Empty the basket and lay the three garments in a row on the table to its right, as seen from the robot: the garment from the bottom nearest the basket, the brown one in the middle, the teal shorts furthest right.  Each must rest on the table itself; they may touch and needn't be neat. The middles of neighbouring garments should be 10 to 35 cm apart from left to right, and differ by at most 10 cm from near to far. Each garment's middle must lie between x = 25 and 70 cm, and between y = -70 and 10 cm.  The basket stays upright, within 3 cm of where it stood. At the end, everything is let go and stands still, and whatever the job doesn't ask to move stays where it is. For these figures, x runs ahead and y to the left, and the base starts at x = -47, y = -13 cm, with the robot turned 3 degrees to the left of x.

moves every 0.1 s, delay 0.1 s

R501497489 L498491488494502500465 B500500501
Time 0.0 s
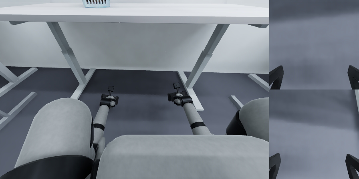C545 R588656386514564575598479500089e577604266 L449663382489570571598519496089e456605266

R499493479 L496484475489503501465
R500494474 L495480472488504501478
R501498471 L496483470487505501500
R501495471 L496485467485505500500
R501494473e497507472 L494485468486505501500
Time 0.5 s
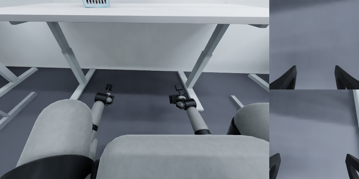C545 R588652377513564576598479500089e578607258 L447653371492581558597519487053e449603263

R501495472e495507472 L494482471487504501500
R499496472 L494480470486504501500
R497496473 L494480471487504501500
R499496473 L491477473488504501500
R498495472 L491477472487504501500
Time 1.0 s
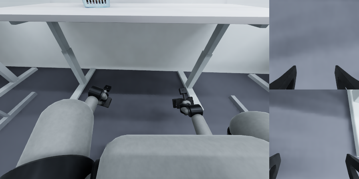C545 R590647363516563576597477498089e578609244 L446644353496593535595514474053e436595262

R497496473 L492479473487504502500
R497496472 L487476473487504504500
R497495472 L485476470486504504500
R497495473 L487478471487504503500
R497491474 L489476471486503503500
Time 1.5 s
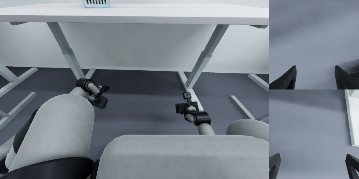C545 R591646351516564575597477498089e578607232 L444635341497598518593509464053e422579264

R496485476 L492472469485503503500
R497483479 L491469473487503503500
R497483480 L488467476488502503500
R497482482 L487466476488502503500
R497482484 L487466480489502502500e488430512
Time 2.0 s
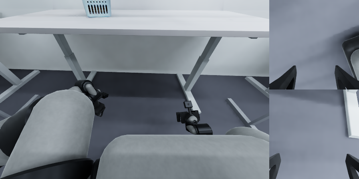C545 R588652339516564575597477499089e573607222 L437636325496600491589500455053e412563266

R496484489 L482464488496499502500e489436504
R496489490 L479463493500497502500
R496489491 L478464491501498502500
R496488493 L481468490
R496488494 L480467491500498500500e498451487
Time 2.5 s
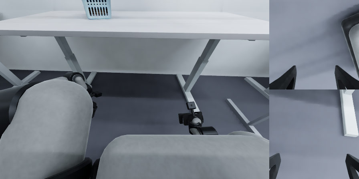C546 R592648335515564576597477500089e581605216 L433624315495599486591498458053e412540262

R496487495e525488496 L478467493501497501500e501452487
R496486496e552476502 L477463495502498502500
R500484497 L476462498502498502500
R498483498 L479466493
R498483499 L478466494501498501500
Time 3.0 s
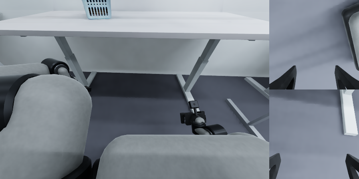C546 R591643333513564575598479501089e594598216 L425610311496599485592498461053e412522256

R498482499e510477501 L479463493
R499482499e499480498 L479463495501498502500
R498480499 L480462493
R495481497 L481461494
R497482497e502479499 L481460494501498501500
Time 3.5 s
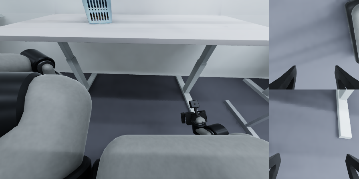C546 R589641334514564575598479500089e595593219 L413599311496599485592498462053e412508253

R501472499501499501500 L480455496502495501500
R499475499500500501500 L487468498502496501500
R500469501501498501500 L484462497503494502500
R496476498500500500500 L490475497501496501500
R500465501501499502500 L488465497502493500500
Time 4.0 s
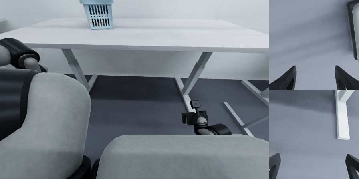C546 R592639332515564576598478499089e598590217 L409593310495599488594500466053e416501250

R496471499499500501500 L492473500502495500500
R503460503502498500500 L489463499503492501500
R496470498500501501500 L492473500503494501500
R502461502501499501500 L490463501504492501500
R496472498499501501500 L494473500502495500500
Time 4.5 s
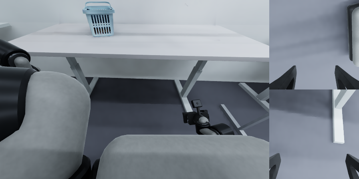C545 R591633333511565575598481501089e601583218 L405587308497600492598501478053e417495247

R499478500 L495482501
R498472500500499502500 L493472500502494501500
R500472499500501500500 L493477500502494500500
R502463502501499500500 L490465499503492500500
R496471497499502501500 L492473500502495501500
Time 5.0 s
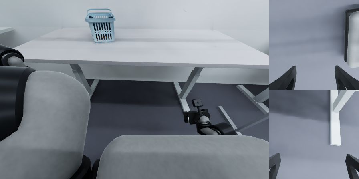C545 R592636334512564576598480501089e600587219 L402592309497600494599502485053e416499248

R503460502501499500500 L490462500503493501500
R497470498500501501500 L493473500502495500500
R498478499500502498500 L496483500501497501500
R498473500500500502500 L493473500502494501500
R500471500500501500500 L496477500502495500500
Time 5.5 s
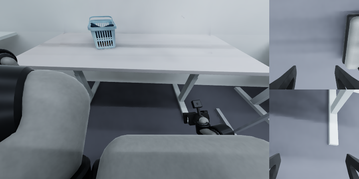C546 R591639330514564575598479500089e599589216 L398594307496600497600504494053e416500245

R503459504502498500500e512459503 L490465500503493501500
R494471498499500501500 L494473499502494500500
R503461502501499501500 L489463499503492501500
R496471497499502501500 L492473499502494500500
R503460502501498501500 L488462499503492501500
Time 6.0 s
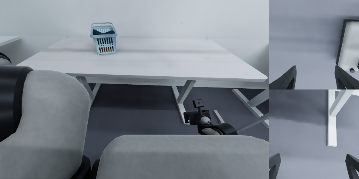C547 R592637330512564576598480501089e600588214 L394595304497600500600503505053e415501242

R497471498499500501500 L492473499502495501500
R498479500500502498500 L495483499
R497474499500500502500 L493473499502494500500
R501471500500501500500 L493476499502494500500
R503459504502498500500 L489465500503492501500
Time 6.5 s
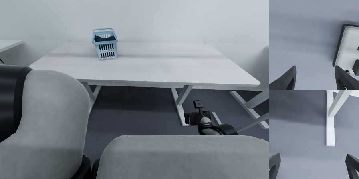C546 R596634331512564576598480502089e604585215 L395593304496600504599503514053e420497241

R496472497499501501500 L493473499501495501500
R502461502501499501500 L489463499502492501500
R496471498499502500500 L493474499502494500500
R502460502501498500500 L489464498503492501500
R496470497499501500500 L493473498502495501500
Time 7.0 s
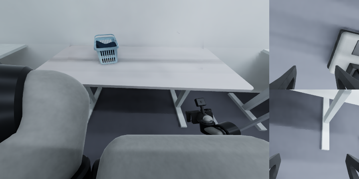C546 R596633331512564576598480502089e605584216 L392593304495600507597503525053e419498242

R502459502501499500500 L488462499503492501500
R497472498499501501500 L492473499502495500500
R498480499500502498500 L494484499
R498473499500500502500 L493473497501495501500
R500471500500502501500 L493476498501495501500
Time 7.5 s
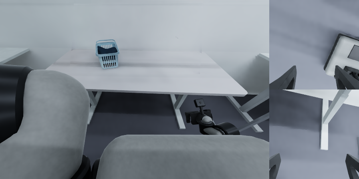C546 R597636329512565575598480501089e605585215 L389596303494599510594502534053e420498241

R502459504501498500500 L490464499503492501500
R496473497499501501500 L492474498502494500500e502466505
R503460501501498500500 L489463499503492501500e504462502
R496471498500501501500 L492475496500494501500
R504460500501499500500 L491463497502492500500
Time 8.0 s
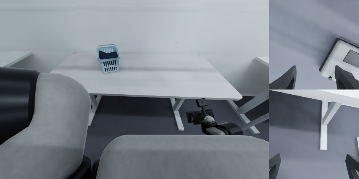C546 R599631333513563577598478502089e607583217 L386594304491599513590502544053e421496242

R498473497499502501500 L493472499502494500500
R505461499501500500500 L489462498503492501500
R499473497499501501500 L492472498502494501500
R511463495498499500500 L487467498503493501500
R516461487494498503500 L483462497503492502500
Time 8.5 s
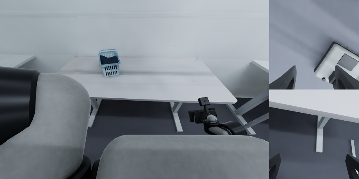C546 R602629330512565575598481501089e608581215 L383593304490598517585499553053e422496242

R523464486492495503500 L484469496503494502500
R518481480488495507500 L488478497503497503500
R523481481490497507500e489492491 L491487497503498502500e504482501
R523485483490495507500e494490495 L491490498503498502500e503484502
R528485482490496506500 L491490496
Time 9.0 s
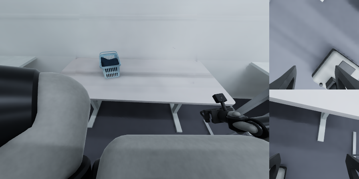C546 R609628323504576565599486510089e601585211 L372595305485597521581500558053e418500242

R528485485492497504500 L493490499502499501500
R514494490494497503500 L495493500
R510496491495497503500 L495494500502500501500
R511496490495497503500e500498501 L495494500
R515495491495499502500 L494494499501499502500
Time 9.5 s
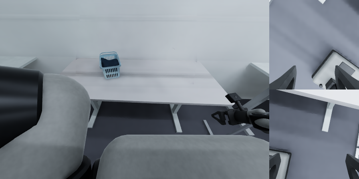C546 R619625317496583556598493516089e601584211 L371595305485596523581499559053e419499242

R509496493496499503500 L494495498
R507495495497498502500 L495496499
R506497495498498501500 L495496498501500501500
R505499495498499502500 L496496498
R505498495498499502500 L495496498
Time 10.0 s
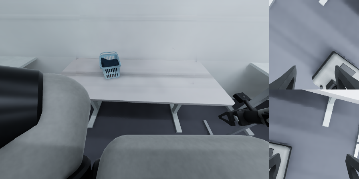C546 R624622315493585552598496518089e602583212 L369594304483596524581499559053e419499242

R505498495497499502500e498504503 L496496500
R504498496497499501500e498505503 L496496500501499501500
R501497500 L497497500
R497499500 L497497500
R496500500 L498498499
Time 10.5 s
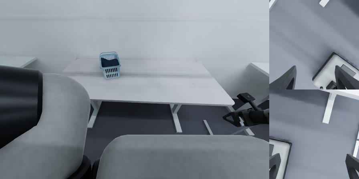C546 R627622313493587549598497519089e602584212 L368593304483595524581500559053e420499241

R497500500 L498498499
R497500500 L498498499
R497500500 L498498500
R498500500 L498499500
hold
hold
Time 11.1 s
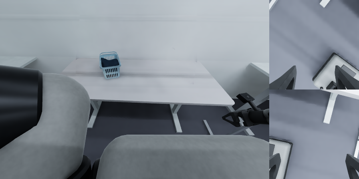C546 R627622313492587549598498519089e602584213 L368593304482595524580500560053e420499242

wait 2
B505500498
B510499496
B515498495
B518498494
B519497494
B519497494
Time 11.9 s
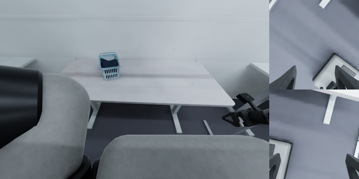C545 R630617312492587549598498519089e605579212 L371588305482595525581500559053e422494242

B519497494
B519497493
B519497493
B519497493
B519497493
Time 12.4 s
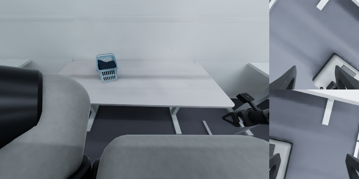C545 R628617313492587549598498520089e604579213 L369588303482595524580500560053e422493240

B518497494
B518497494
B518497494
B519497494
B519497493
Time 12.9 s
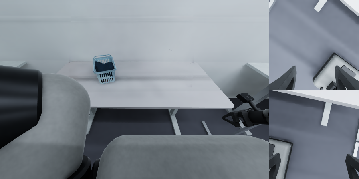C545 R629616314492587549598498520089e605578214 L370587304482595524580500560053e422493242

B519497493
B519497493
B519497493
B519497493
B519497494
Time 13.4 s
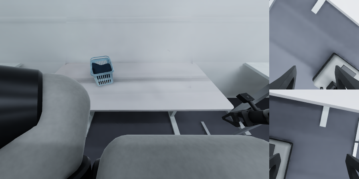C545 R630617314492587549598498520089e605579214 L371588305482595524580500560053e423494242

B519497494
B519497494
B519497494
B519497493
B519497493
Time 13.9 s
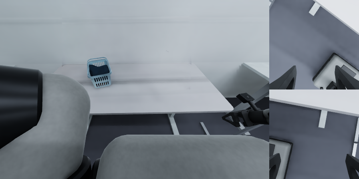C546 R629618315491587549598498521089e606580214 L370589303482595524579500561053e423494241

B519497493
B519497493
B519497494
B518497494
B518497493
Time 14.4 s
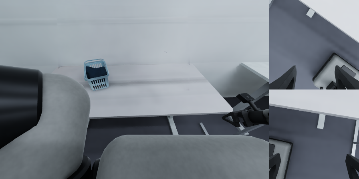C546 R629617313492587549598498520089e605579213 L370588304482595524580500560053e422494241

B518497493
B519497493
B519497494
B519497494
B519497494
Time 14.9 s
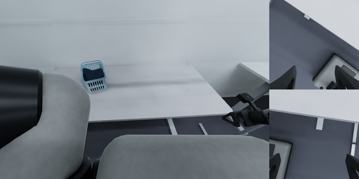C546 R630619313492587549598498520089e605581213 L371590304482595524580500560053e423495241

B519497493
B519497493
B519497493
B519497494
B519497494
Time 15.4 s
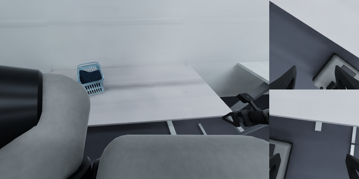C546 R631617313492587549598498520089e607579212 L372588302482595524580500560053e424493240

B519497494
B519497493
B519498493
B519498493
B519497493
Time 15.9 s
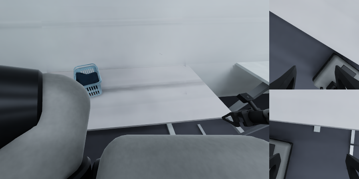C546 R629620312492587549598498520089e605582212 L370590302482595524580500560053e423496240

B519497494
B519497494
B519497494
B519497494
B519497493
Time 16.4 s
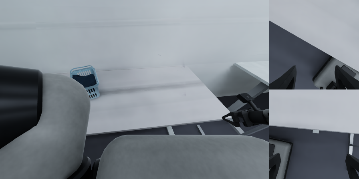C546 R634618315492587549598498520089e609580214 L375589305482595524580500560053e427495243

B519497493
B519497493
B519497494
B519497494
B519497493
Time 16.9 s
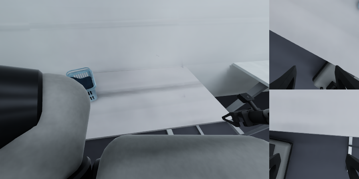C545 R630616315491587549598498520089e606578214 L371587304482595524580500560053e424493242

B519497493
B519497493
B518497494
B518497494
B518497494
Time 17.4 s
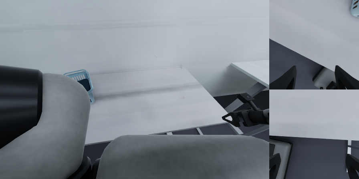C545 R628615314492587549598498520089e604577213 L369586303482595524580500560053e422492241

B519498493
B519498493
B519498493
B519497494
B519497494
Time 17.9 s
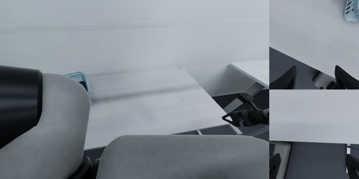C545 R629615310492587549598498519089e604577210 L370586303482595525581500559053e422492240

B519497494
B519497493
B519497493
B519497493
B519497493
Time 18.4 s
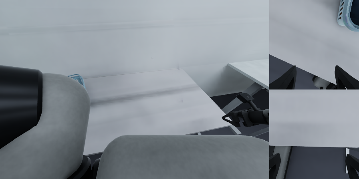C545 R635615315492587549598498520089e611577214 L376586305482595524580500560053e429492242

B519497494
B519497494
B519497494
B519497494
B519497493
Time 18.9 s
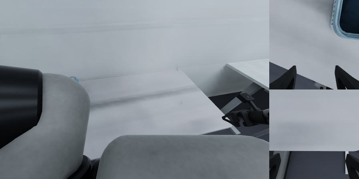C546 R630617313492587549598498519089e605579212 L371588305482595525580500559053e423493242

B519497493
B519497493
B519497493
B519497494
B519498494
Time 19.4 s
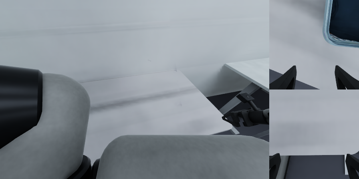C546 R633617313492587549598498520089e608579212 L374588303482595524580500560053e426494241

B519498494
B519498493
B519497493
B519497493
B519497493
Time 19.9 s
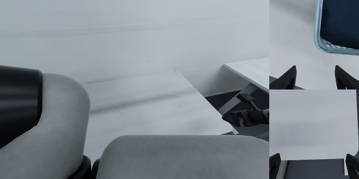C546 R630615310492587549598498520089e606577210 L371586301482595524580500560053e423492238

B519497494
B519497494
B519497494
B519497493
B519497493
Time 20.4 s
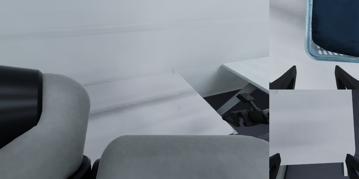C546 R628617313492587549598498519089e604579213 L369588305482595525580500560053e421494242

B519497493
B519497493
B519497494
B519498494
B519498494
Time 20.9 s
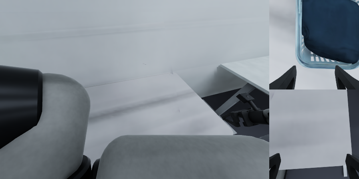C546 R635620314492587549598498519089e609582213 L376591307482595525581500559053e427497244

B519498493
B519497493
B519497493
B519497493
B519497494
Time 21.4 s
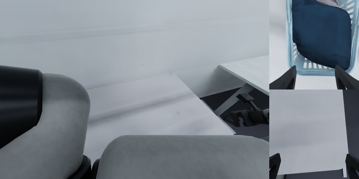C546 R629616314492587549598498520089e605578213 L370587304482595524580500560053e422493241

B519497494
B514498496
B509498497
hold
hold
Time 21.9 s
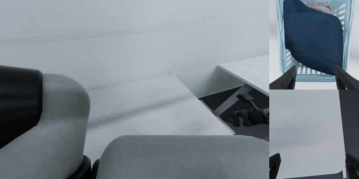C546 R629615314492587549598498519089e604577213 L370586305482595524580500560053e422492243

hold
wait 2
L496512505499501499500
L491525509498501499500
L494526508498501498500
L497530507498501497500
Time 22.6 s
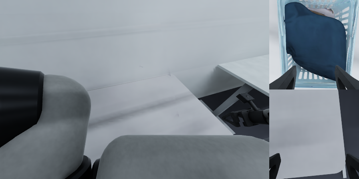C545 R631616314492587549598498520089e607578213 L369591305482596523580500560053e422496244

L493531509498502498500
L493524507
L500528504
L498526504
L497526504
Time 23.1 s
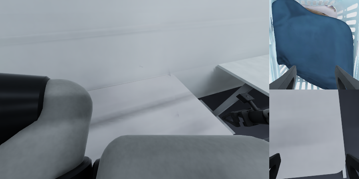C545 R631616314492587549598498520089e607578213 L366605308484596522581500559053e416505250

L501517502
L500512502
L498511501
L498512501
L501512500
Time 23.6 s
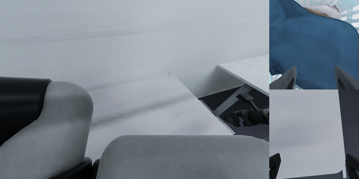C545 R631616314492587549598498520089e607578213 L366612309485596522581499559053e414510252

L500510500
L498508499
L499508499
L500508499
L500507500
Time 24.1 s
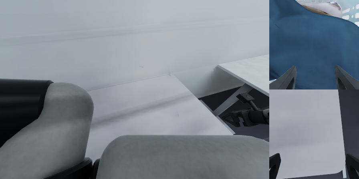C545 R631616314492587549598498520089e607578213 L367617309485596522581499559053e414512253

L499504499
L499502499
hold
hold
L499503499
L500505499
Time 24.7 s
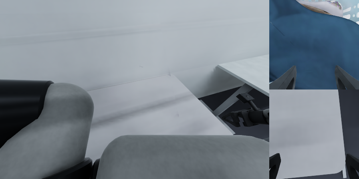C545 R631616314492587549598498520089e607578213 L367618309485596522581499559053e413513253

L502507499
L501507499
L501507499
L501507499
L501507499
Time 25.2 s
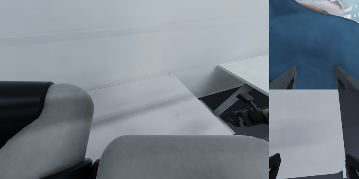C545 R631616314492587549598498520089e607578213 L367621310485596523581499558053e413515254

L501507498
L501508498
L502510497
L500500500500500500500
L500500500
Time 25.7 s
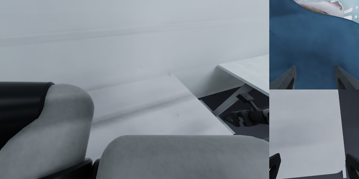C545 R631616314492587549598498520089e607578213 L367623310485596524581499558053e412516254

hold
hold
L501502498500500500460
L501502498500500500460
L501502497499500500460
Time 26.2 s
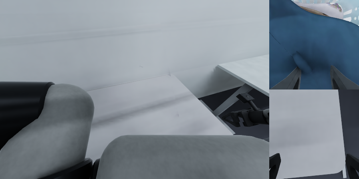C545 R631616314492587549598498520089e607578213 L366622311484596525581499558020e412516254

L501503496499500499481
L502502498499500499486
L501501498499500500486
L501501498499500500486
L501501499
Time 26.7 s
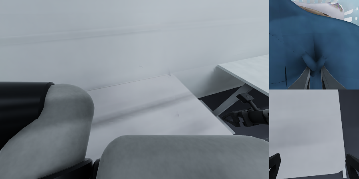C545 R631616314492587549598498520089e607578213 L366623310484596524581499558015e412516254

hold
L502501499
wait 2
L500489498
L500478498
L499470499
L496466500500499500490
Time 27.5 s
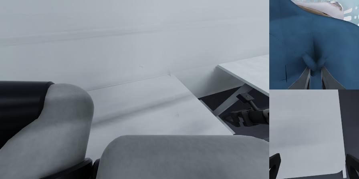C545 R631616314492587549598498520089e607578213 L367619309485597522581499558015e413514253

L495465501
L494464503
L494459504501500502490
L494454505
L494443508503500502490
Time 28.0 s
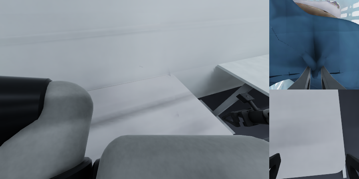C545 R631616314492587549598498520089e607578213 L367607306487598517581501559015e416506250

L494436508503500502490
L494432509504500502490
L495433508504500502490
L496434507503500502490
L497434507503500502490
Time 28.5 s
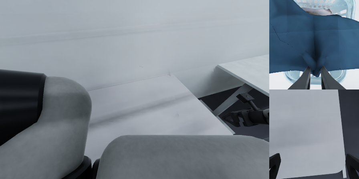C545 R631616314492587549598498520089e607578213 L367580307487598517581501558014e420497246

L496456506504499502490e504492491
L497478504504499501490e501497493
L499492504
L500495504
L498493504
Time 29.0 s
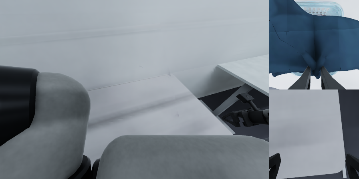C545 R631616314492587549598498520089e607578213 L367569308486597520581500559014e422494244

L497492503
L498494502
L499496502
L500497502
L499498501
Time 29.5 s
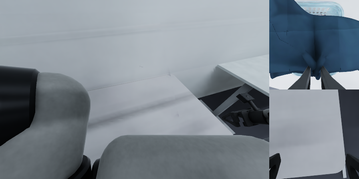C545 R631616314492587549598498520089e607578213 L367570308486597520581500559014e422494244

hold
hold
hold
hold
hold
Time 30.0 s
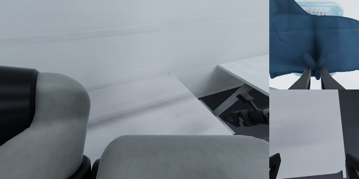C545 R631616314492587549598498520089e607578213 L367569308486597520581500559014e422494244

hold
L504498501500508501490
L508497502500516500490
L510496502500520500490
L510496500500519500490
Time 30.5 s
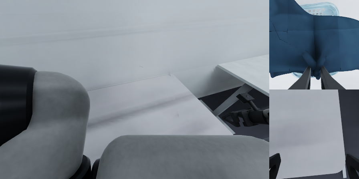C545 R631616314492587549598498520089e607578213 L368569310489597523589499546014e423494242

L509497499500519500490
L509497499499519500490
L508496499499519501490
L509497499500519501490
L509497498500519500490
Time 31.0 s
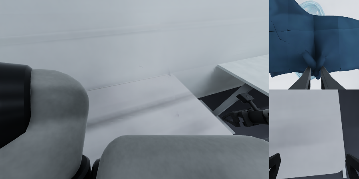C545 R631616314492587549598498520089e607578213 L372568311497597525599499513014e425491239

L509497498499519500490
L515497500499517501490
L522498501500516501490
L530498503500513500490
L533497503500509500490
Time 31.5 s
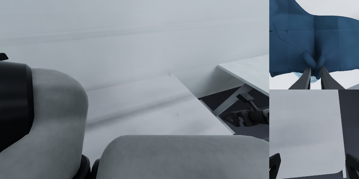C545 R631616314492587549598498520089e607578213 L381567312505597525598499482014e428488236

L534498504500507500490
L533498504500507501490
L534499504499507501490
L533499504500507500490
L533497506500507501490e499502492
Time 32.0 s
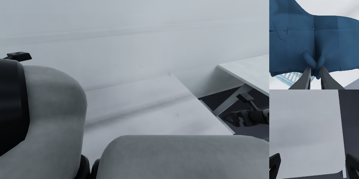C545 R631616314492587549598498520089e607578213 L399567315510597523594498467013e431486232

L533497505500507501490e498503493
L535499507500508500490
L536501506500508500490
L535500507500508501490
L535500506500507500490
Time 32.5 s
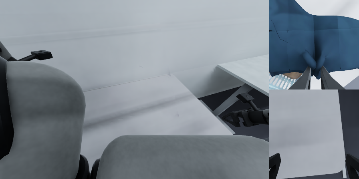C545 R631616314492587549598498520089e607578213 L417567318512597522589499454013e430487231

L535503507500507500490
L536506506500507500490
L536506506500507500490
L535508505500505500490e484516510
L535509506500504501490e482520514
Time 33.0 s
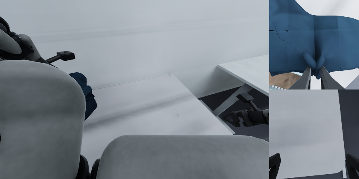C545 R631616314492587549598498520089e607578213 L433569322514597521583500445013e426490234

L537510506500504500490
L537511506500504499490
L534514506500503500490
L534515505500504500490
L536516504499504499490
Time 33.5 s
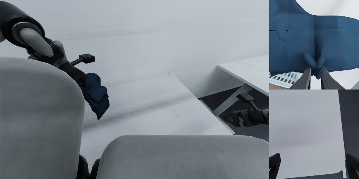C545 R631616314492587549598498520089e607578213 L448574325515597521581500441013e419499242

L535515504499504500490
L534515505499504500490
L535515504499504499490
L536516504499504499490e502521530
L534516503499504500490e506515528
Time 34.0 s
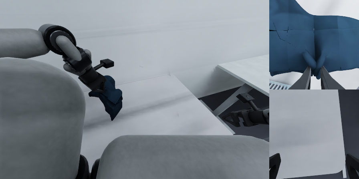C545 R631616314492587549598498520089e607578213 L466584326518597517578497437013e415512258

L535508509502505501490
L536503515505504500490
L535513505500504499490
L535513503499504500490
L536507510502504501490e528478525
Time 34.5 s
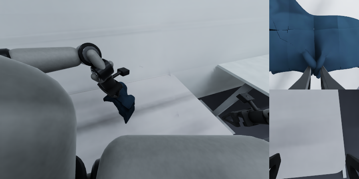C545 R631616314492587549598498520089e607578213 L480592328518597516574497433013e419517271

L535504512504505501490
L535507509502505500490
L536510507501504500490
L534512505501504501490e532486524
L535511505501505501490
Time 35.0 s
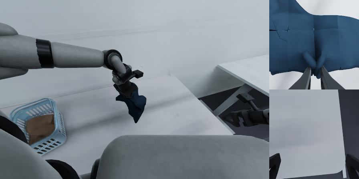C545 R631616314492587549598498520089e607578213 L498598333519597516570498429013e434511284

L535511507501504501490
L533513505500504500490e532496522
L531515505500504501490
L531517508500504500490
L530519506499503500490
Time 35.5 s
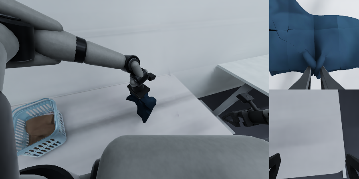C545 R631616314492587549598498520089e607578213 L513604338520597517566499425013e448511295

L528522507e533507518
L527523511e536506517
L525521511
L525522511
L525525512
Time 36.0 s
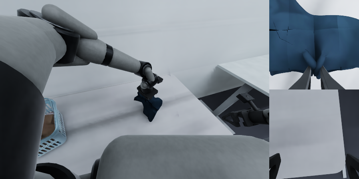C545 R631616314492587549598498520089e607578213 L524614344519597517566500425013e461516303

L523526512e534512510
L523525512e537510507
L522524512
L521522512
L511522499498502501490
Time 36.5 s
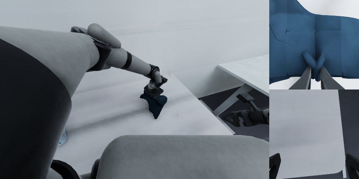C545 R631616314492587549598498520089e607578213 L535623355521596519567500425013e476523307

L506522494497502502490e519509501
L508515501e522505499
L511511506
L512508504
L508508502
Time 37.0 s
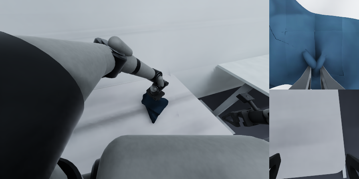C545 R631616314492587549598498520089e607578213 L540632357520596518566500425013e485529308

L506508499
L505506500
L505506500e513502498
L505506501e513501498
L505506499
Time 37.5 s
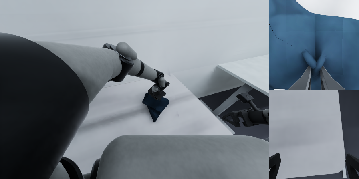C545 R631616314492587549598498520089e607578213 L542634359520596517566500425013e488531308

L503503499
L500503497
L499503496
L499503496
L499502497
L499502497
L499502497
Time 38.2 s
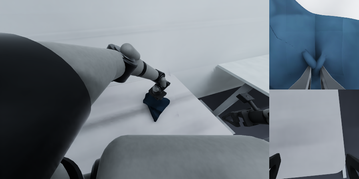C545 R631616314492587549598498520089e607578213 L543635359520596517566500424013e490532307

L499502497
L499501498
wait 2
L499500500500500501524
L499500500500500501524
L501499500500500500520
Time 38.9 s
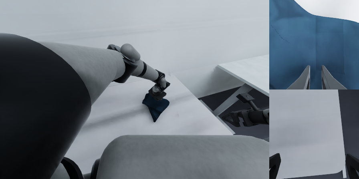C545 R631616314492587549598498520089e607578213 L543636358520597516565500424032e490532307

L501497501
L500497502
L500498502
L500498501
hold
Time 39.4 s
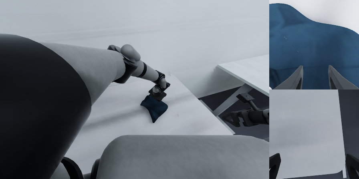C545 R631616314492587549598498520089e607578213 L543636358520597516565500424035e490531307

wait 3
L500478500500500500519
L500457500500500500519
L495443502501500500511
L485444504
L468455499501496501500
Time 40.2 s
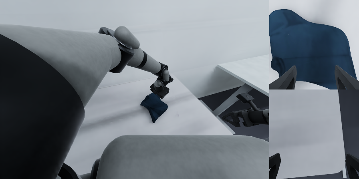C545 R631616314492587549598498520089e607578213 L543621356520597515564499423053e487521306

L459463495501493500500
L456477495502493500500
L459487497502494499500
L463493495501495500500
L464494494501494500500
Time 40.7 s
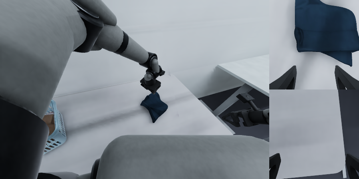C545 R631616314492587549598498520089e607578213 L525608353519597517570499428053e473507301

L464495493501495499500
L464494495501495499500
L462495495501495500500
L464495494502495500500
L466495493501495499500
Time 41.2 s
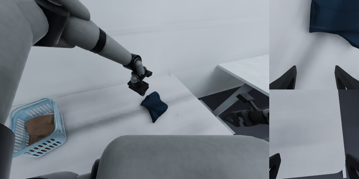C545 R631616314492587549598498520089e607578213 L508608348517597519576499435053e461502295

L465495493501495499500
L464494494502496499500
L465494493501496500500
L466494493501495499500
L466494493501496499500
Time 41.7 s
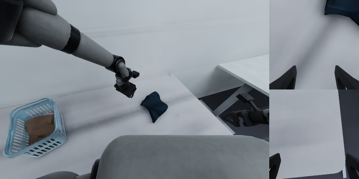C545 R631616314492587549598498520089e607578213 L489606344516597521581500441053e451498286

L465496492501496499500
L465495493501495500500
L466495493501495499500e474501479
L467495493502496499500e473503478
L464496492501495499500
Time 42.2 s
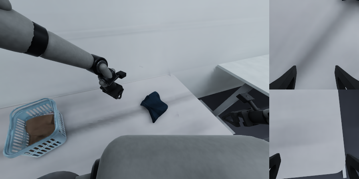C545 R631616314492587549598498520089e607578213 L472603341514596525585501447053e442496276

L464497489500495500500
L465497489500496500500
L465495492501496500500e478505475
L466495491501496499500e477508475
L465497491500494499500
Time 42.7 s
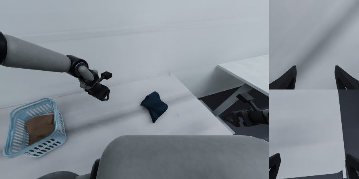C545 R631616314492587549598498520089e607578213 L455601337512595527588502453053e433497265

L464499487499495499500
L464498489500496500500
L464496491501495500500e486506476
L463494493501495500500e486507476
L463496492501495499500
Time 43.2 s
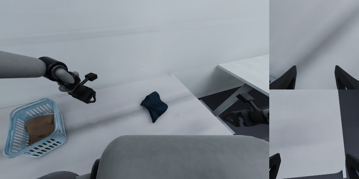C545 R631616314492587549598498520089e607578213 L439601332511596527591502459053e427498256

L465501487499495499500
L463499488500495500500
L463497490500495500500
L464498490500495500500
L464496492501491500500e493506485
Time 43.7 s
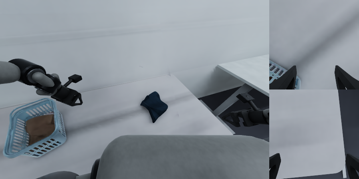C545 R631616314492587549598498520089e607578213 L423601327510596527594500466053e424500248

L464498490501487500500e493506486
L472500491500488500500
L472503488499487500500
L468500490500484499500
L472500492500487500500
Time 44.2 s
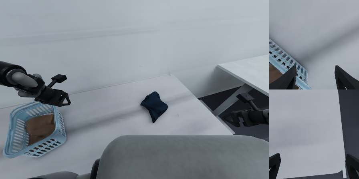C545 R631616314492587549598498520089e607578213 L408599323505595529599500484053e423502244

L473500492500487500500
L471499493501484500500
L475498494500487500500
L473499492500487500500
L469499492501484500500
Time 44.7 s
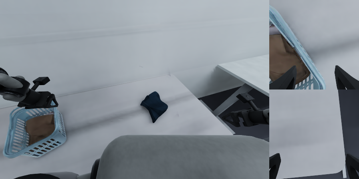C545 R631616314492587549598498520089e607578213 L395600320498595530600500508053e422503243

L473499493500488501500
L474500492500488500500
L470499493501484500500
L474499494500487501500
L477500493500489500500
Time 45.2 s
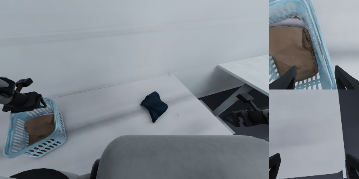C545 R631616314492587549598498520089e607578213 L380599316490595529595500532053e421504245

L477500494500488500500
L474500493500487500500
L486501495500493500500
L491500499500495500500
L489499500500494500500
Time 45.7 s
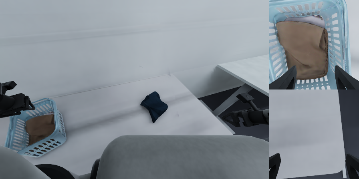C545 R631616314492587549598498520089e607578213 L370600312486595527588500548053e420505247

L488499499500494500500
L490500497500495500500
L493500498500496500500
L493499500500496500500
L493499500500496500500
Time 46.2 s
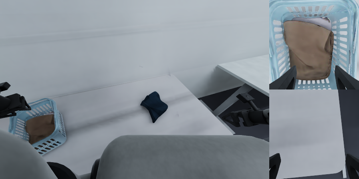C545 R631616314492587549598498520089e607578213 L365600311484595526583499555053e420506249

L493499500500496500500
L495500500
L498500501
hold
L501499502
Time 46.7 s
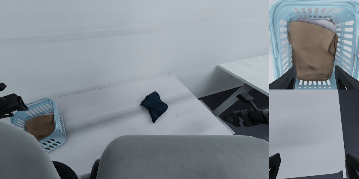C545 R631616314492587549598498520089e607578213 L363600311483595525581499559053e420507250

L501499502
L501499502
L500499502
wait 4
L501513495499500500500
L503528491498500499500
L503529490
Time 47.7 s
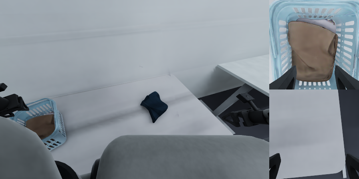C545 R631616314492587549598498520089e607578213 L362603310482595525581500559053e419508252

L504532489497500498500
L503534492498501498500
L504531494498501498500
L502531493
L500530495
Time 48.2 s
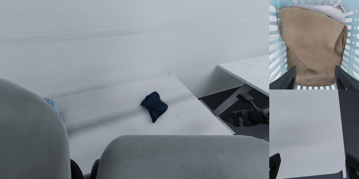C545 R631616314492587549598498520089e607578213 L364617307485597521581500559053e418513256

L502531496
L502519497
L500514498
L499513499e496509501
L500514501e496509501
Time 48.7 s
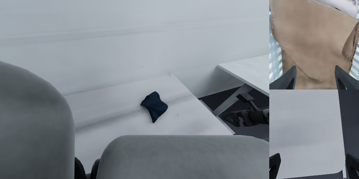C545 R631616314492587549598498520089e607578213 L365628306485597521581500559053e417518260

L500514496
L497511492
L498508497
L497506499
L499507500
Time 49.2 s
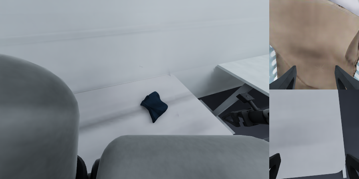C545 R631616314492587549598498520089e607578213 L365633305486597521581499559053e416522261

L500508500
L499505501
L499501501
L499499502
L499498502
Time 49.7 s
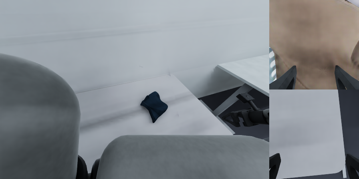C545 R631616314492587549598498520089e607578213 L365636304485597520581500559053e416524263

L499498502
L499498502
L499499502
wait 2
L501502500
L501505500
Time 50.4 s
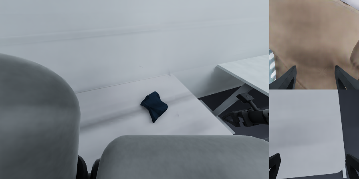C545 R631616314492587549598498520089e607578213 L364636305485597521581500559053e416524263

L502507499
L503508499
L502507500
L502508500
L500500500
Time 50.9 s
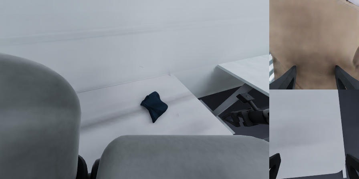C545 R631616314492587549598498520089e607578213 L364638305484596521581500559053e416525263

L500500500500500500500
hold
hold
L501502499500500500460
L502504499500500500460
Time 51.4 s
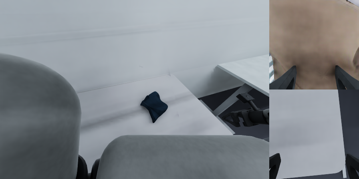C545 R631616314492587549598498520089e607578213 L364638305484596522581500559047e416525264

L503505498499500500460
L503505496499500499480
L503505496498500499488
L503504495498500500488
L504504496498500499488
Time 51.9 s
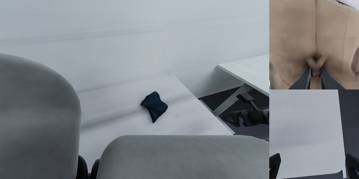C545 R631616314492587549598498520089e607578213 L363638306484596523581499559014e416525264

L503504496
L503503497
L504503497
L503503496
L503502496
L503503496
L502502496
L502502496
L503502496
L503481496
L502459497
L500444498
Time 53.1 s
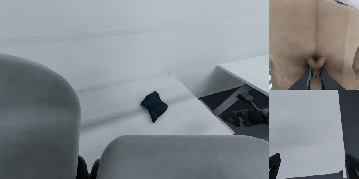C545 R631616314492587549598498520089e607578213 L366636305486597521581499559013e416523262

L492437501
L492437500
L495440499
L496440500
L495439501
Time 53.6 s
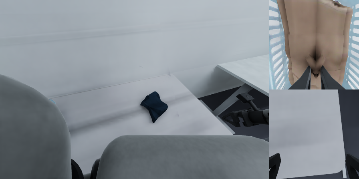C545 R631616314492587549598498520089e607578213 L366609305487597520581499559013e418510251

L495437503
L496438502
L496440500
L496440500501500501490
L496461500
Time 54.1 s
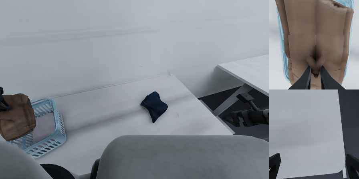C545 R631616314492587549598498520089e607578213 L366582306488597520581499558013e420503242

L495483500
L498497499
L498498498
L498497498
L498497498
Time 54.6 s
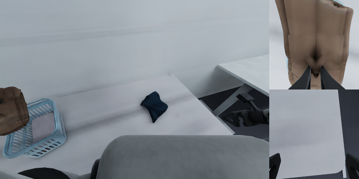C545 R631616314492587549598498520089e607578213 L365575306487597522581498558013e421502240

L499498498
L499498499
L498499499
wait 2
L505498500500509500490
L510496501500517501490
L515495502501519499490
L514494504501519499490
L513496502500519499490
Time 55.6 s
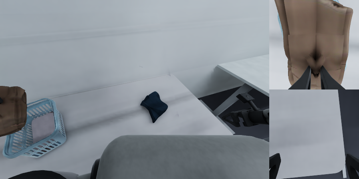C545 R631616314492587549598498520089e607578213 L369574306490597523593501536013e422501236

L513496502500520499490
L513495504502520499490
L513495504502520499490
L523495504501516499490
L534495505501512500490
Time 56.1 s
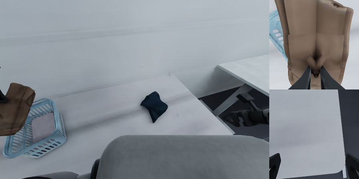C545 R631616314492587549598498520089e607578213 L374573307499597524600500506013e423501231

L532495506501509500490
L529496505501507500490
L531498503500506500490
L535499503500507499490
L538498506501508499490
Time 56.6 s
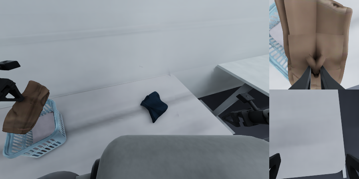C545 R631616314492587549598498520089e607578213 L391573309502597525600500491013e424502225

L537497505501508499490
L536498504500507499490
L536498504500507500490
L537499505500508500490
L538499505500508499490
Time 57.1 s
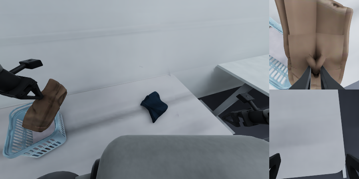C545 R631616314492587549598498520089e607578213 L408573311506597525597500477013e424502223

L536502505500508499490
L538505505500509500490
L538506505500509500490
L537509507500507499490
L535513507500506499490
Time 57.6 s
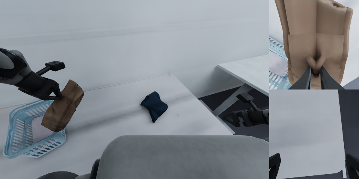C545 R631616314492587549598498520089e607578213 L427575313509597524593500464013e424502226

L534516505500507499490
L533521503499506499490
L531523504500505499490
L530524504500505499490
L530525502499505499490
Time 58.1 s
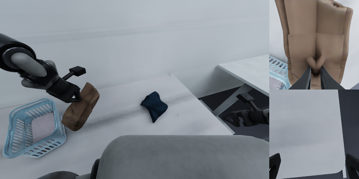C545 R631616314492587549598498520089e607578213 L441585316511596524590500456013e423501234

L530525503499505500490
L530526502499506499490e493507527
L529527502499506499490e493509528
L528528503500505499490
L525528500499504499490
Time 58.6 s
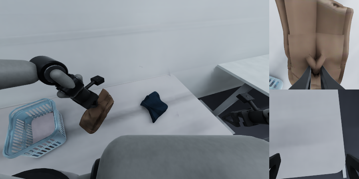C545 R631616314492587549598498520089e607578213 L454597317513597522586500449013e421503245

L529525504499505498490
L528527505499504499490
L526528505499504499490
L526528506499504499490
L525528510
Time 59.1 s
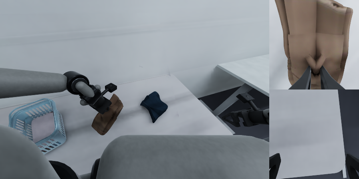C545 R631616314492587549598498520089e607578213 L465609320515597522582500443013e421509260

L525527511
L525527513
L524526516
L523526517e516517534
L524525517e519516533
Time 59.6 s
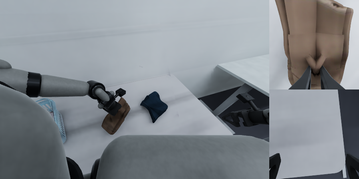C545 R631616314492587549598498520089e607578213 L475624326514597521582500443013e425519276

L523526515
L521523517
L516514510
L512512507
L511513507
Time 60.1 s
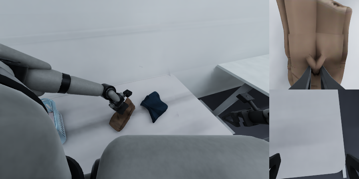C545 R631616314492587549598498520089e607578213 L482634333515597521581500442013e433526289

L511513508
L512510505
L510508504e514499511
L508506504e515496510
L507504503
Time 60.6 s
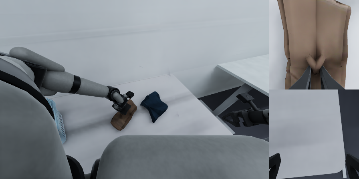C545 R631616314492587549598498520089e607578213 L485640335514597520582500442013e437529293

L508502506
L509503506
L509503505
L508501504e510496506
L506501501e509494505
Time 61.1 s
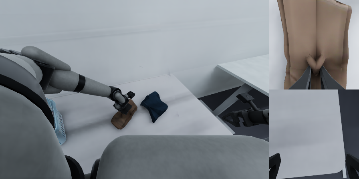C545 R631616314492587549598498520089e607578213 L487642338514597521582500443013e440529296

L504500499
L503498502
L504498502
L504498501
L503499501
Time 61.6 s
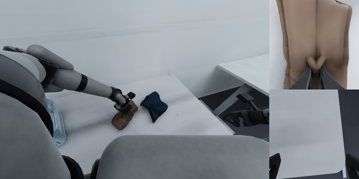C545 R631616314492587549598498520089e607578213 L487643337514597520582500442013e442529297

L502499500
hold
hold
L500499500500501500524
L500499500500501500524
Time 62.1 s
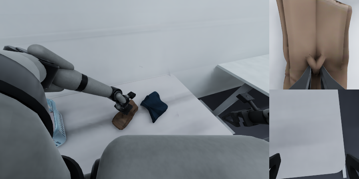C545 R631616314492587549598498520089e607578213 L488643337515597520582500442014e442529297

L500499500500500500520
hold
hold
hold
hold
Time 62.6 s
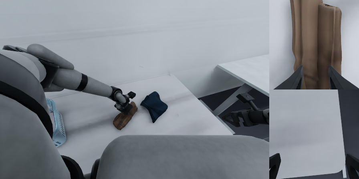C545 R631616314492587549598498520089e607578213 L488642338515597520582499442035e442528296

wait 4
L500478500500500500519
L500457500500500500519
L498443502500500500511
L494442505
L484446500e496455474
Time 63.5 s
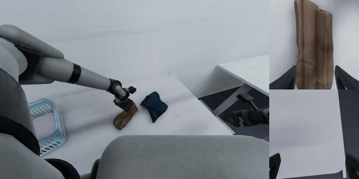C545 R631616314492587549598498520089e607578213 L488627337515597520581499442053e440518292

L477450496501498500500e495456468
L467464494501496501500
L465476493501495501500
L465487489499495501500
L465490489499495500500
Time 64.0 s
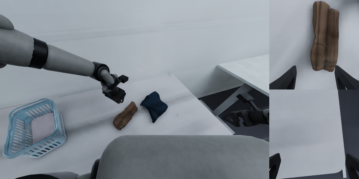C545 R631616314492587549598498520089e607578213 L474609335514597522585500447053e436502277

L464491491500495500500
L463493491501495500500
L464495490500496500500
L464494490500496500500
L465493491500496501500
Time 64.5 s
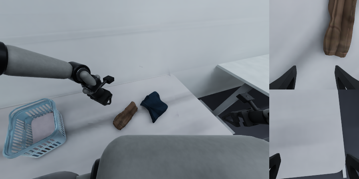C545 R631616314492587549598498520089e607578213 L460606331514596524588499452053e430500266

L463494490500495501500
L463494490500495500500e486504473
L462494491500495500500e486506472
L463494490501494499500
L463497487499495500500
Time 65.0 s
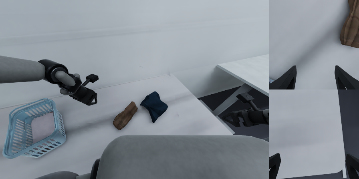C545 R631616314492587549598498520089e607578213 L442602328511596527591501459053e426500253

L464497488499495500500
L462495491500495501500
L463495490500495500500
L463496489500495500500e494505481
L462497488500491500500e494506482
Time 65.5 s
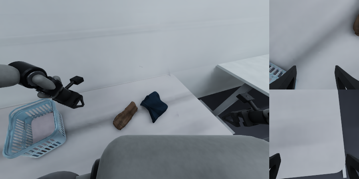C545 R631616314492587549598498520089e607578213 L426601323510596527594500465053e424501245

L462498489500487500500
L473502487498489499500
L472500489499487500500
L468499489500483500500
L472499491500487500500
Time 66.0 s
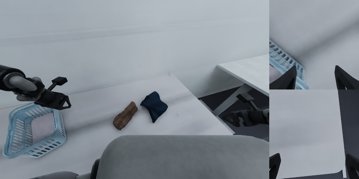C545 R631616314492587549598498520089e607578213 L411600320505596529599500483053e422502240

L473499492500487500500
L469499492500484500500
L473499492499487501500
L472501490499487500500
L469500490500484499500
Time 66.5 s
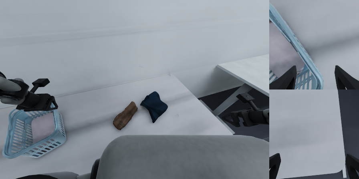C545 R631616314492587549598498520089e607578213 L397600316498595530600500507053e422503239

L474499492500487500500
L473500491500487501500
L469500492500485500500
L474500493500488500500
L476500493500488500500
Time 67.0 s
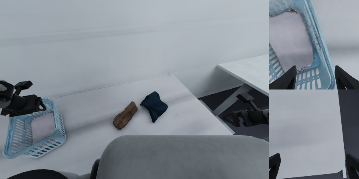C545 R631616314492587549598498520089e607578213 L382599312491595529595500531053e421504240

L478500494500488500500
L473499494500488501500
L485500496500493500500
L491500499500494500500
L489499499500494500500
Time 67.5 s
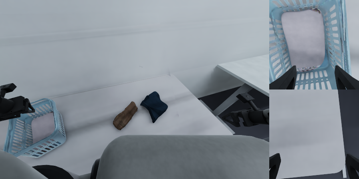C545 R631616314492587549598498520089e607578213 L372600309486595527588499548053e420505243

L487499498500494500500
L490500497500495500500
L493500499500496500500
L493499500500496500500
L493499500500496500500
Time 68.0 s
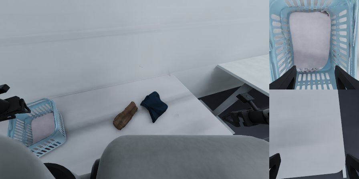C545 R631616314492587549598498520089e607578213 L368600308484595526584499554053e420506244

L493500499499496500500
L495500499
hold
hold
hold
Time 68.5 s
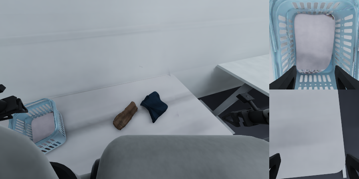C545 R631616314492587549598498520089e607578213 L365600307482595525582500558053e420506246

hold
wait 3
L499514500499499499500
L498529500
L499538500498500499500
L501538500498501498500
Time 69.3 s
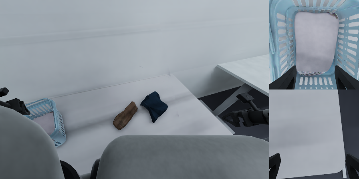C545 R631616314492587549598498520089e607578213 L364606308482596524581500559053e419509250

L499538499498500498500
L500538499498500498500
L500538500
L501537502
L501534501
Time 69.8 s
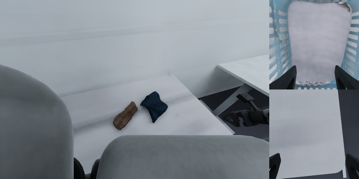C545 R631616314492587549598498520089e607578213 L363625307484597520581501559053e418517260

L502523500
L501518501e496512503
L500516502e496512502
L498516498
L499517490
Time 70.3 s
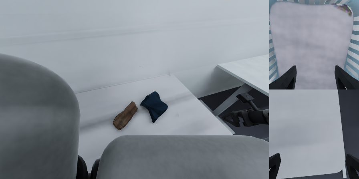C545 R631616314492587549598498520089e607578213 L364635310486596523581498559053e417525265

L498511497
L500509501
L500508502
L500507502
L500507502
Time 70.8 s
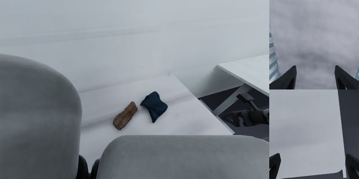C545 R631616314492587549598498520089e607578213 L364641307485597520580501559053e417528266

L500506502
L500503501
L500500502
L499499503
L499499503
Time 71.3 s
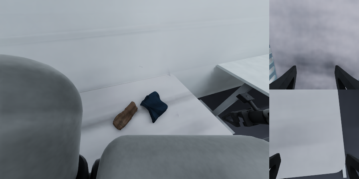C545 R631616314492587549598498520089e607578213 L364643306485597520581501559053e417530267

L500499503
hold
L501502501
L500504500
L502507499
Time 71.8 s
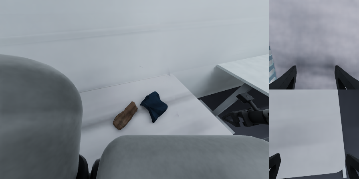C545 R631616314492587549598498520089e607578213 L363643307485597521581500559053e417530267

L501507499
L501507499
L502508499
L503509498
L500500500
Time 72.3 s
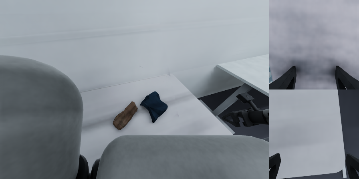C545 R631616314492587549598498520089e607578213 L363646307484596521581500559053e417532268

L500500500
hold
hold
L503502499500500500460
L503503499500500500460
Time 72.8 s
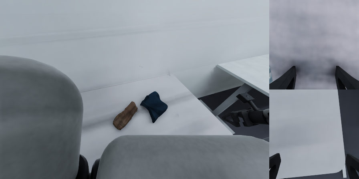C545 R631616314492587549598498520089e607578213 L362645308484596522581500559047e417533268

L502504497500500500460
L502503497499500500480
L502503497499500500487
L502503497499500500487
L502503497499500499487
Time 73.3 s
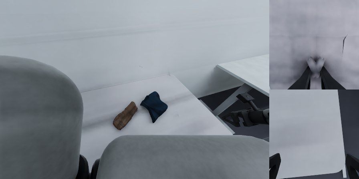C545 R631616314492587549598498520089e607578213 L362646308484596523581500559014e417532268

L502502498
L502502498
L503502498
L502502498
L501501498
L501501498
L501502498
L502502498
L502502497
L502502497
L501481498
L501460498
L502446498
L491437501501499503490
L490438500501499503490
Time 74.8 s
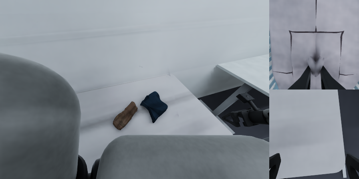C545 R631616314492587549598498520089e607578213 L366634308487597521581498558014e417523263

L492440500
L493441500
L494441498
L493441498
L494441499
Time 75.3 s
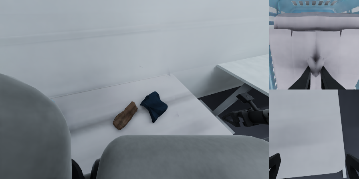C545 R631616314492587549598498520089e607578213 L366608307486597520581499559014e418510252

L494440502
L496440502
L495441500
L495441499
L495462499
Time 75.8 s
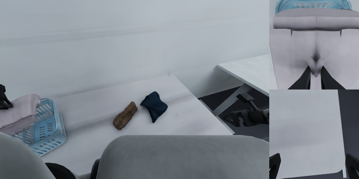C545 R631616314492587549598498520089e607578213 L366580308487597520582499558014e420503244

L494482498
L496495496
L496497496
L495497496
L496497496
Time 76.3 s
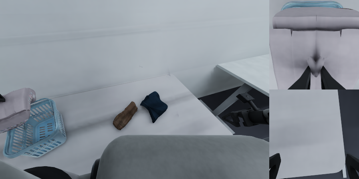C545 R631616314492587549598498520089e607578213 L366576309486597521582499558014e421502243

L496497497
L498497498
L499498499
hold
hold
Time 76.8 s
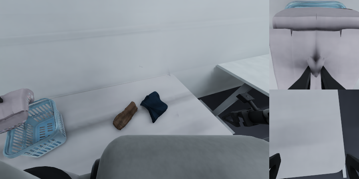C545 R631616314492587549598498520089e607578213 L365576308485597521581500559014e421502242

hold
L505498500500509499490
L510497499500517499490
L515495500501520499490
L515495502501520500490
L514495501501519499490
L513497499501519499490
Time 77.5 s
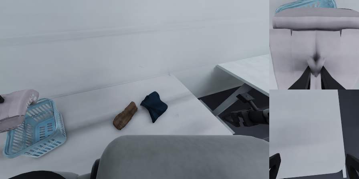C545 R631616314492587549598498520089e607578213 L369574306492597523595500530014e422501235

L513496501501520500490
L514496501501521500490
L524496500501516499490
L534497498501511499490
L535497499501509500490
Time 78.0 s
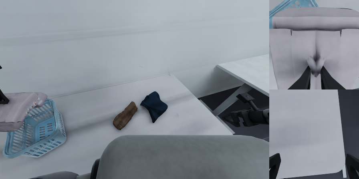C545 R631616314492587549598498520089e607578213 L380573306501597525600499501014e423502227

L533497498501508500490
L533497496501507500490
L535498495500507500490
L536499496500508500490
L536499497501508500490
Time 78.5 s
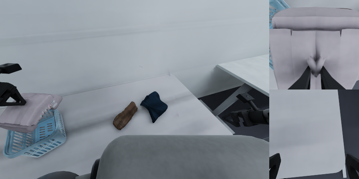C545 R631616314492587549598498520089e607578213 L397573304505597525599499487014e425504218

L535499496501508500490
L535500496500508500490
L537502496500508500490
L536503496500508500490
L532512496500507500490
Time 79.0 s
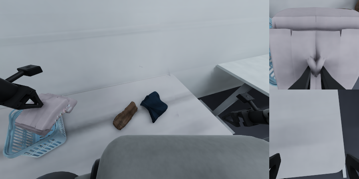C545 R631616314492587549598498520089e607578213 L415574302507597524596500473014e426506213

L528521497500507500490
L527525497500506499490
L519528499501503498490
L511533500
L508535500e497492514
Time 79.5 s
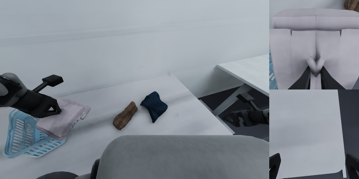C545 R631616314492587549598498520089e607578213 L425584301509596525594501466014e426507213

L506536500e495491519
L504536502
L504537499
L505536504
L507536507
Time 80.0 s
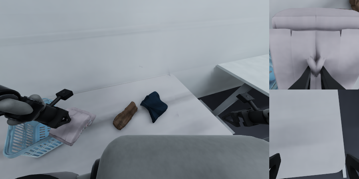C545 R631616314492587549598498520089e607578213 L426602301509596525594500467014e424505221

L508536509
L509535511
L510536512
L512534514
L513533515
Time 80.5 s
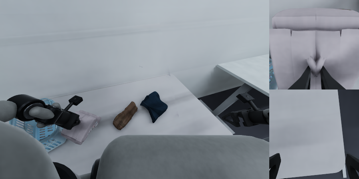C545 R631616314492587549598498520089e607578213 L427619306508596525594500467014e420507239

L513532517
L513528520
L511519512
L509515510
L508514511
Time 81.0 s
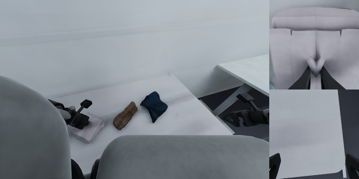C545 R631616314492587549598498520089e607578213 L432633311509597523594499466014e418514256

L505514512
L510512508
L507510506
L506509505
L506508505
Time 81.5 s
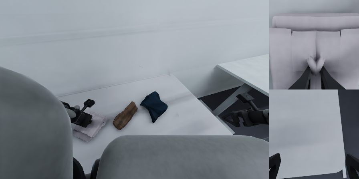C545 R631616314492587549598498520089e607578213 L432638316508597524594500466014e418518262

L506507505
L506507505
L506508504
L505506502
L504504499
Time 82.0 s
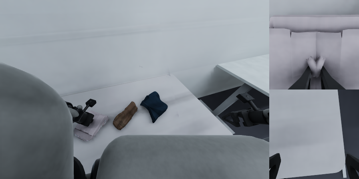C545 R631616314492587549598498520089e607578213 L433640318508596525594500466014e418520264

L504503497
L504503498
L504503498
L504503498
L503502498
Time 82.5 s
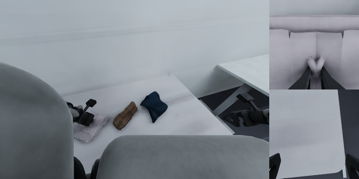C545 R631616314492587549598498520089e607578213 L433640319509596525594500467014e418520265

L503501499
L502501499
L502501499499501500524
L502500500500501500524
L502500500500500500520
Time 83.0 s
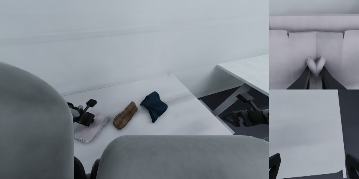C545 R631616314492587549598498520089e607578213 L434641319509596525594500467024e418520265

L499498501
L499498500
L499498500
L499498501
hold
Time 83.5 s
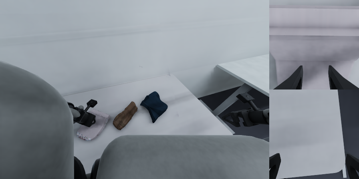C545 R631616314492587549598498520089e607578213 L434641318509597525594499466035e419521265

hold
hold
hold
L500478500500500500540
L500456500500500500540
L498440504501500500540
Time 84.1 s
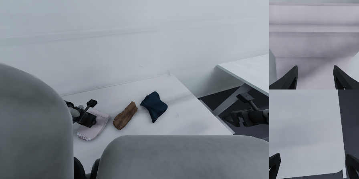C545 R631616314492587549598498520089e607578213 L435637317509597523594499466059e419518263

L496440503501500500522
L498442501501500500510
L500443501
L500463503
L500485504
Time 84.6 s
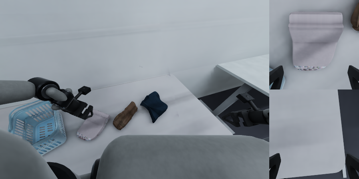C545 R631616314492587549598498520089e607578213 L434608319508596525594501466089e420506247

hold
L501502497
L501501497
L502501497
L501501498
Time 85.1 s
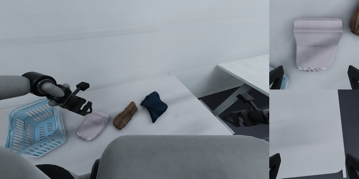C545 R631616314492587549598498520089e607578213 L434607319508596526594501466089e420505245

hold
hold
hold
hold
hold
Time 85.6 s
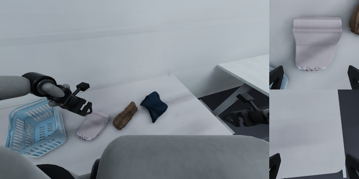C545 R631616314492587549598498520089e607578213 L434608319508596525594501466089e420505245

hold
hold
hold
hold
hold
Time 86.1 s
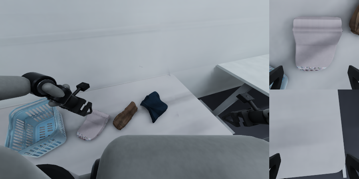C545 R631616314492587549598498520089e607578213 L434608319508596525594501466089e420505245

hold
hold
hold
hold
hold
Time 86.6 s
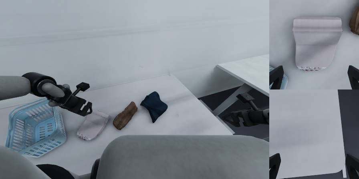C545 R631616314492587549598498520089e607578213 L434608319508596525594501466089e420505245

done
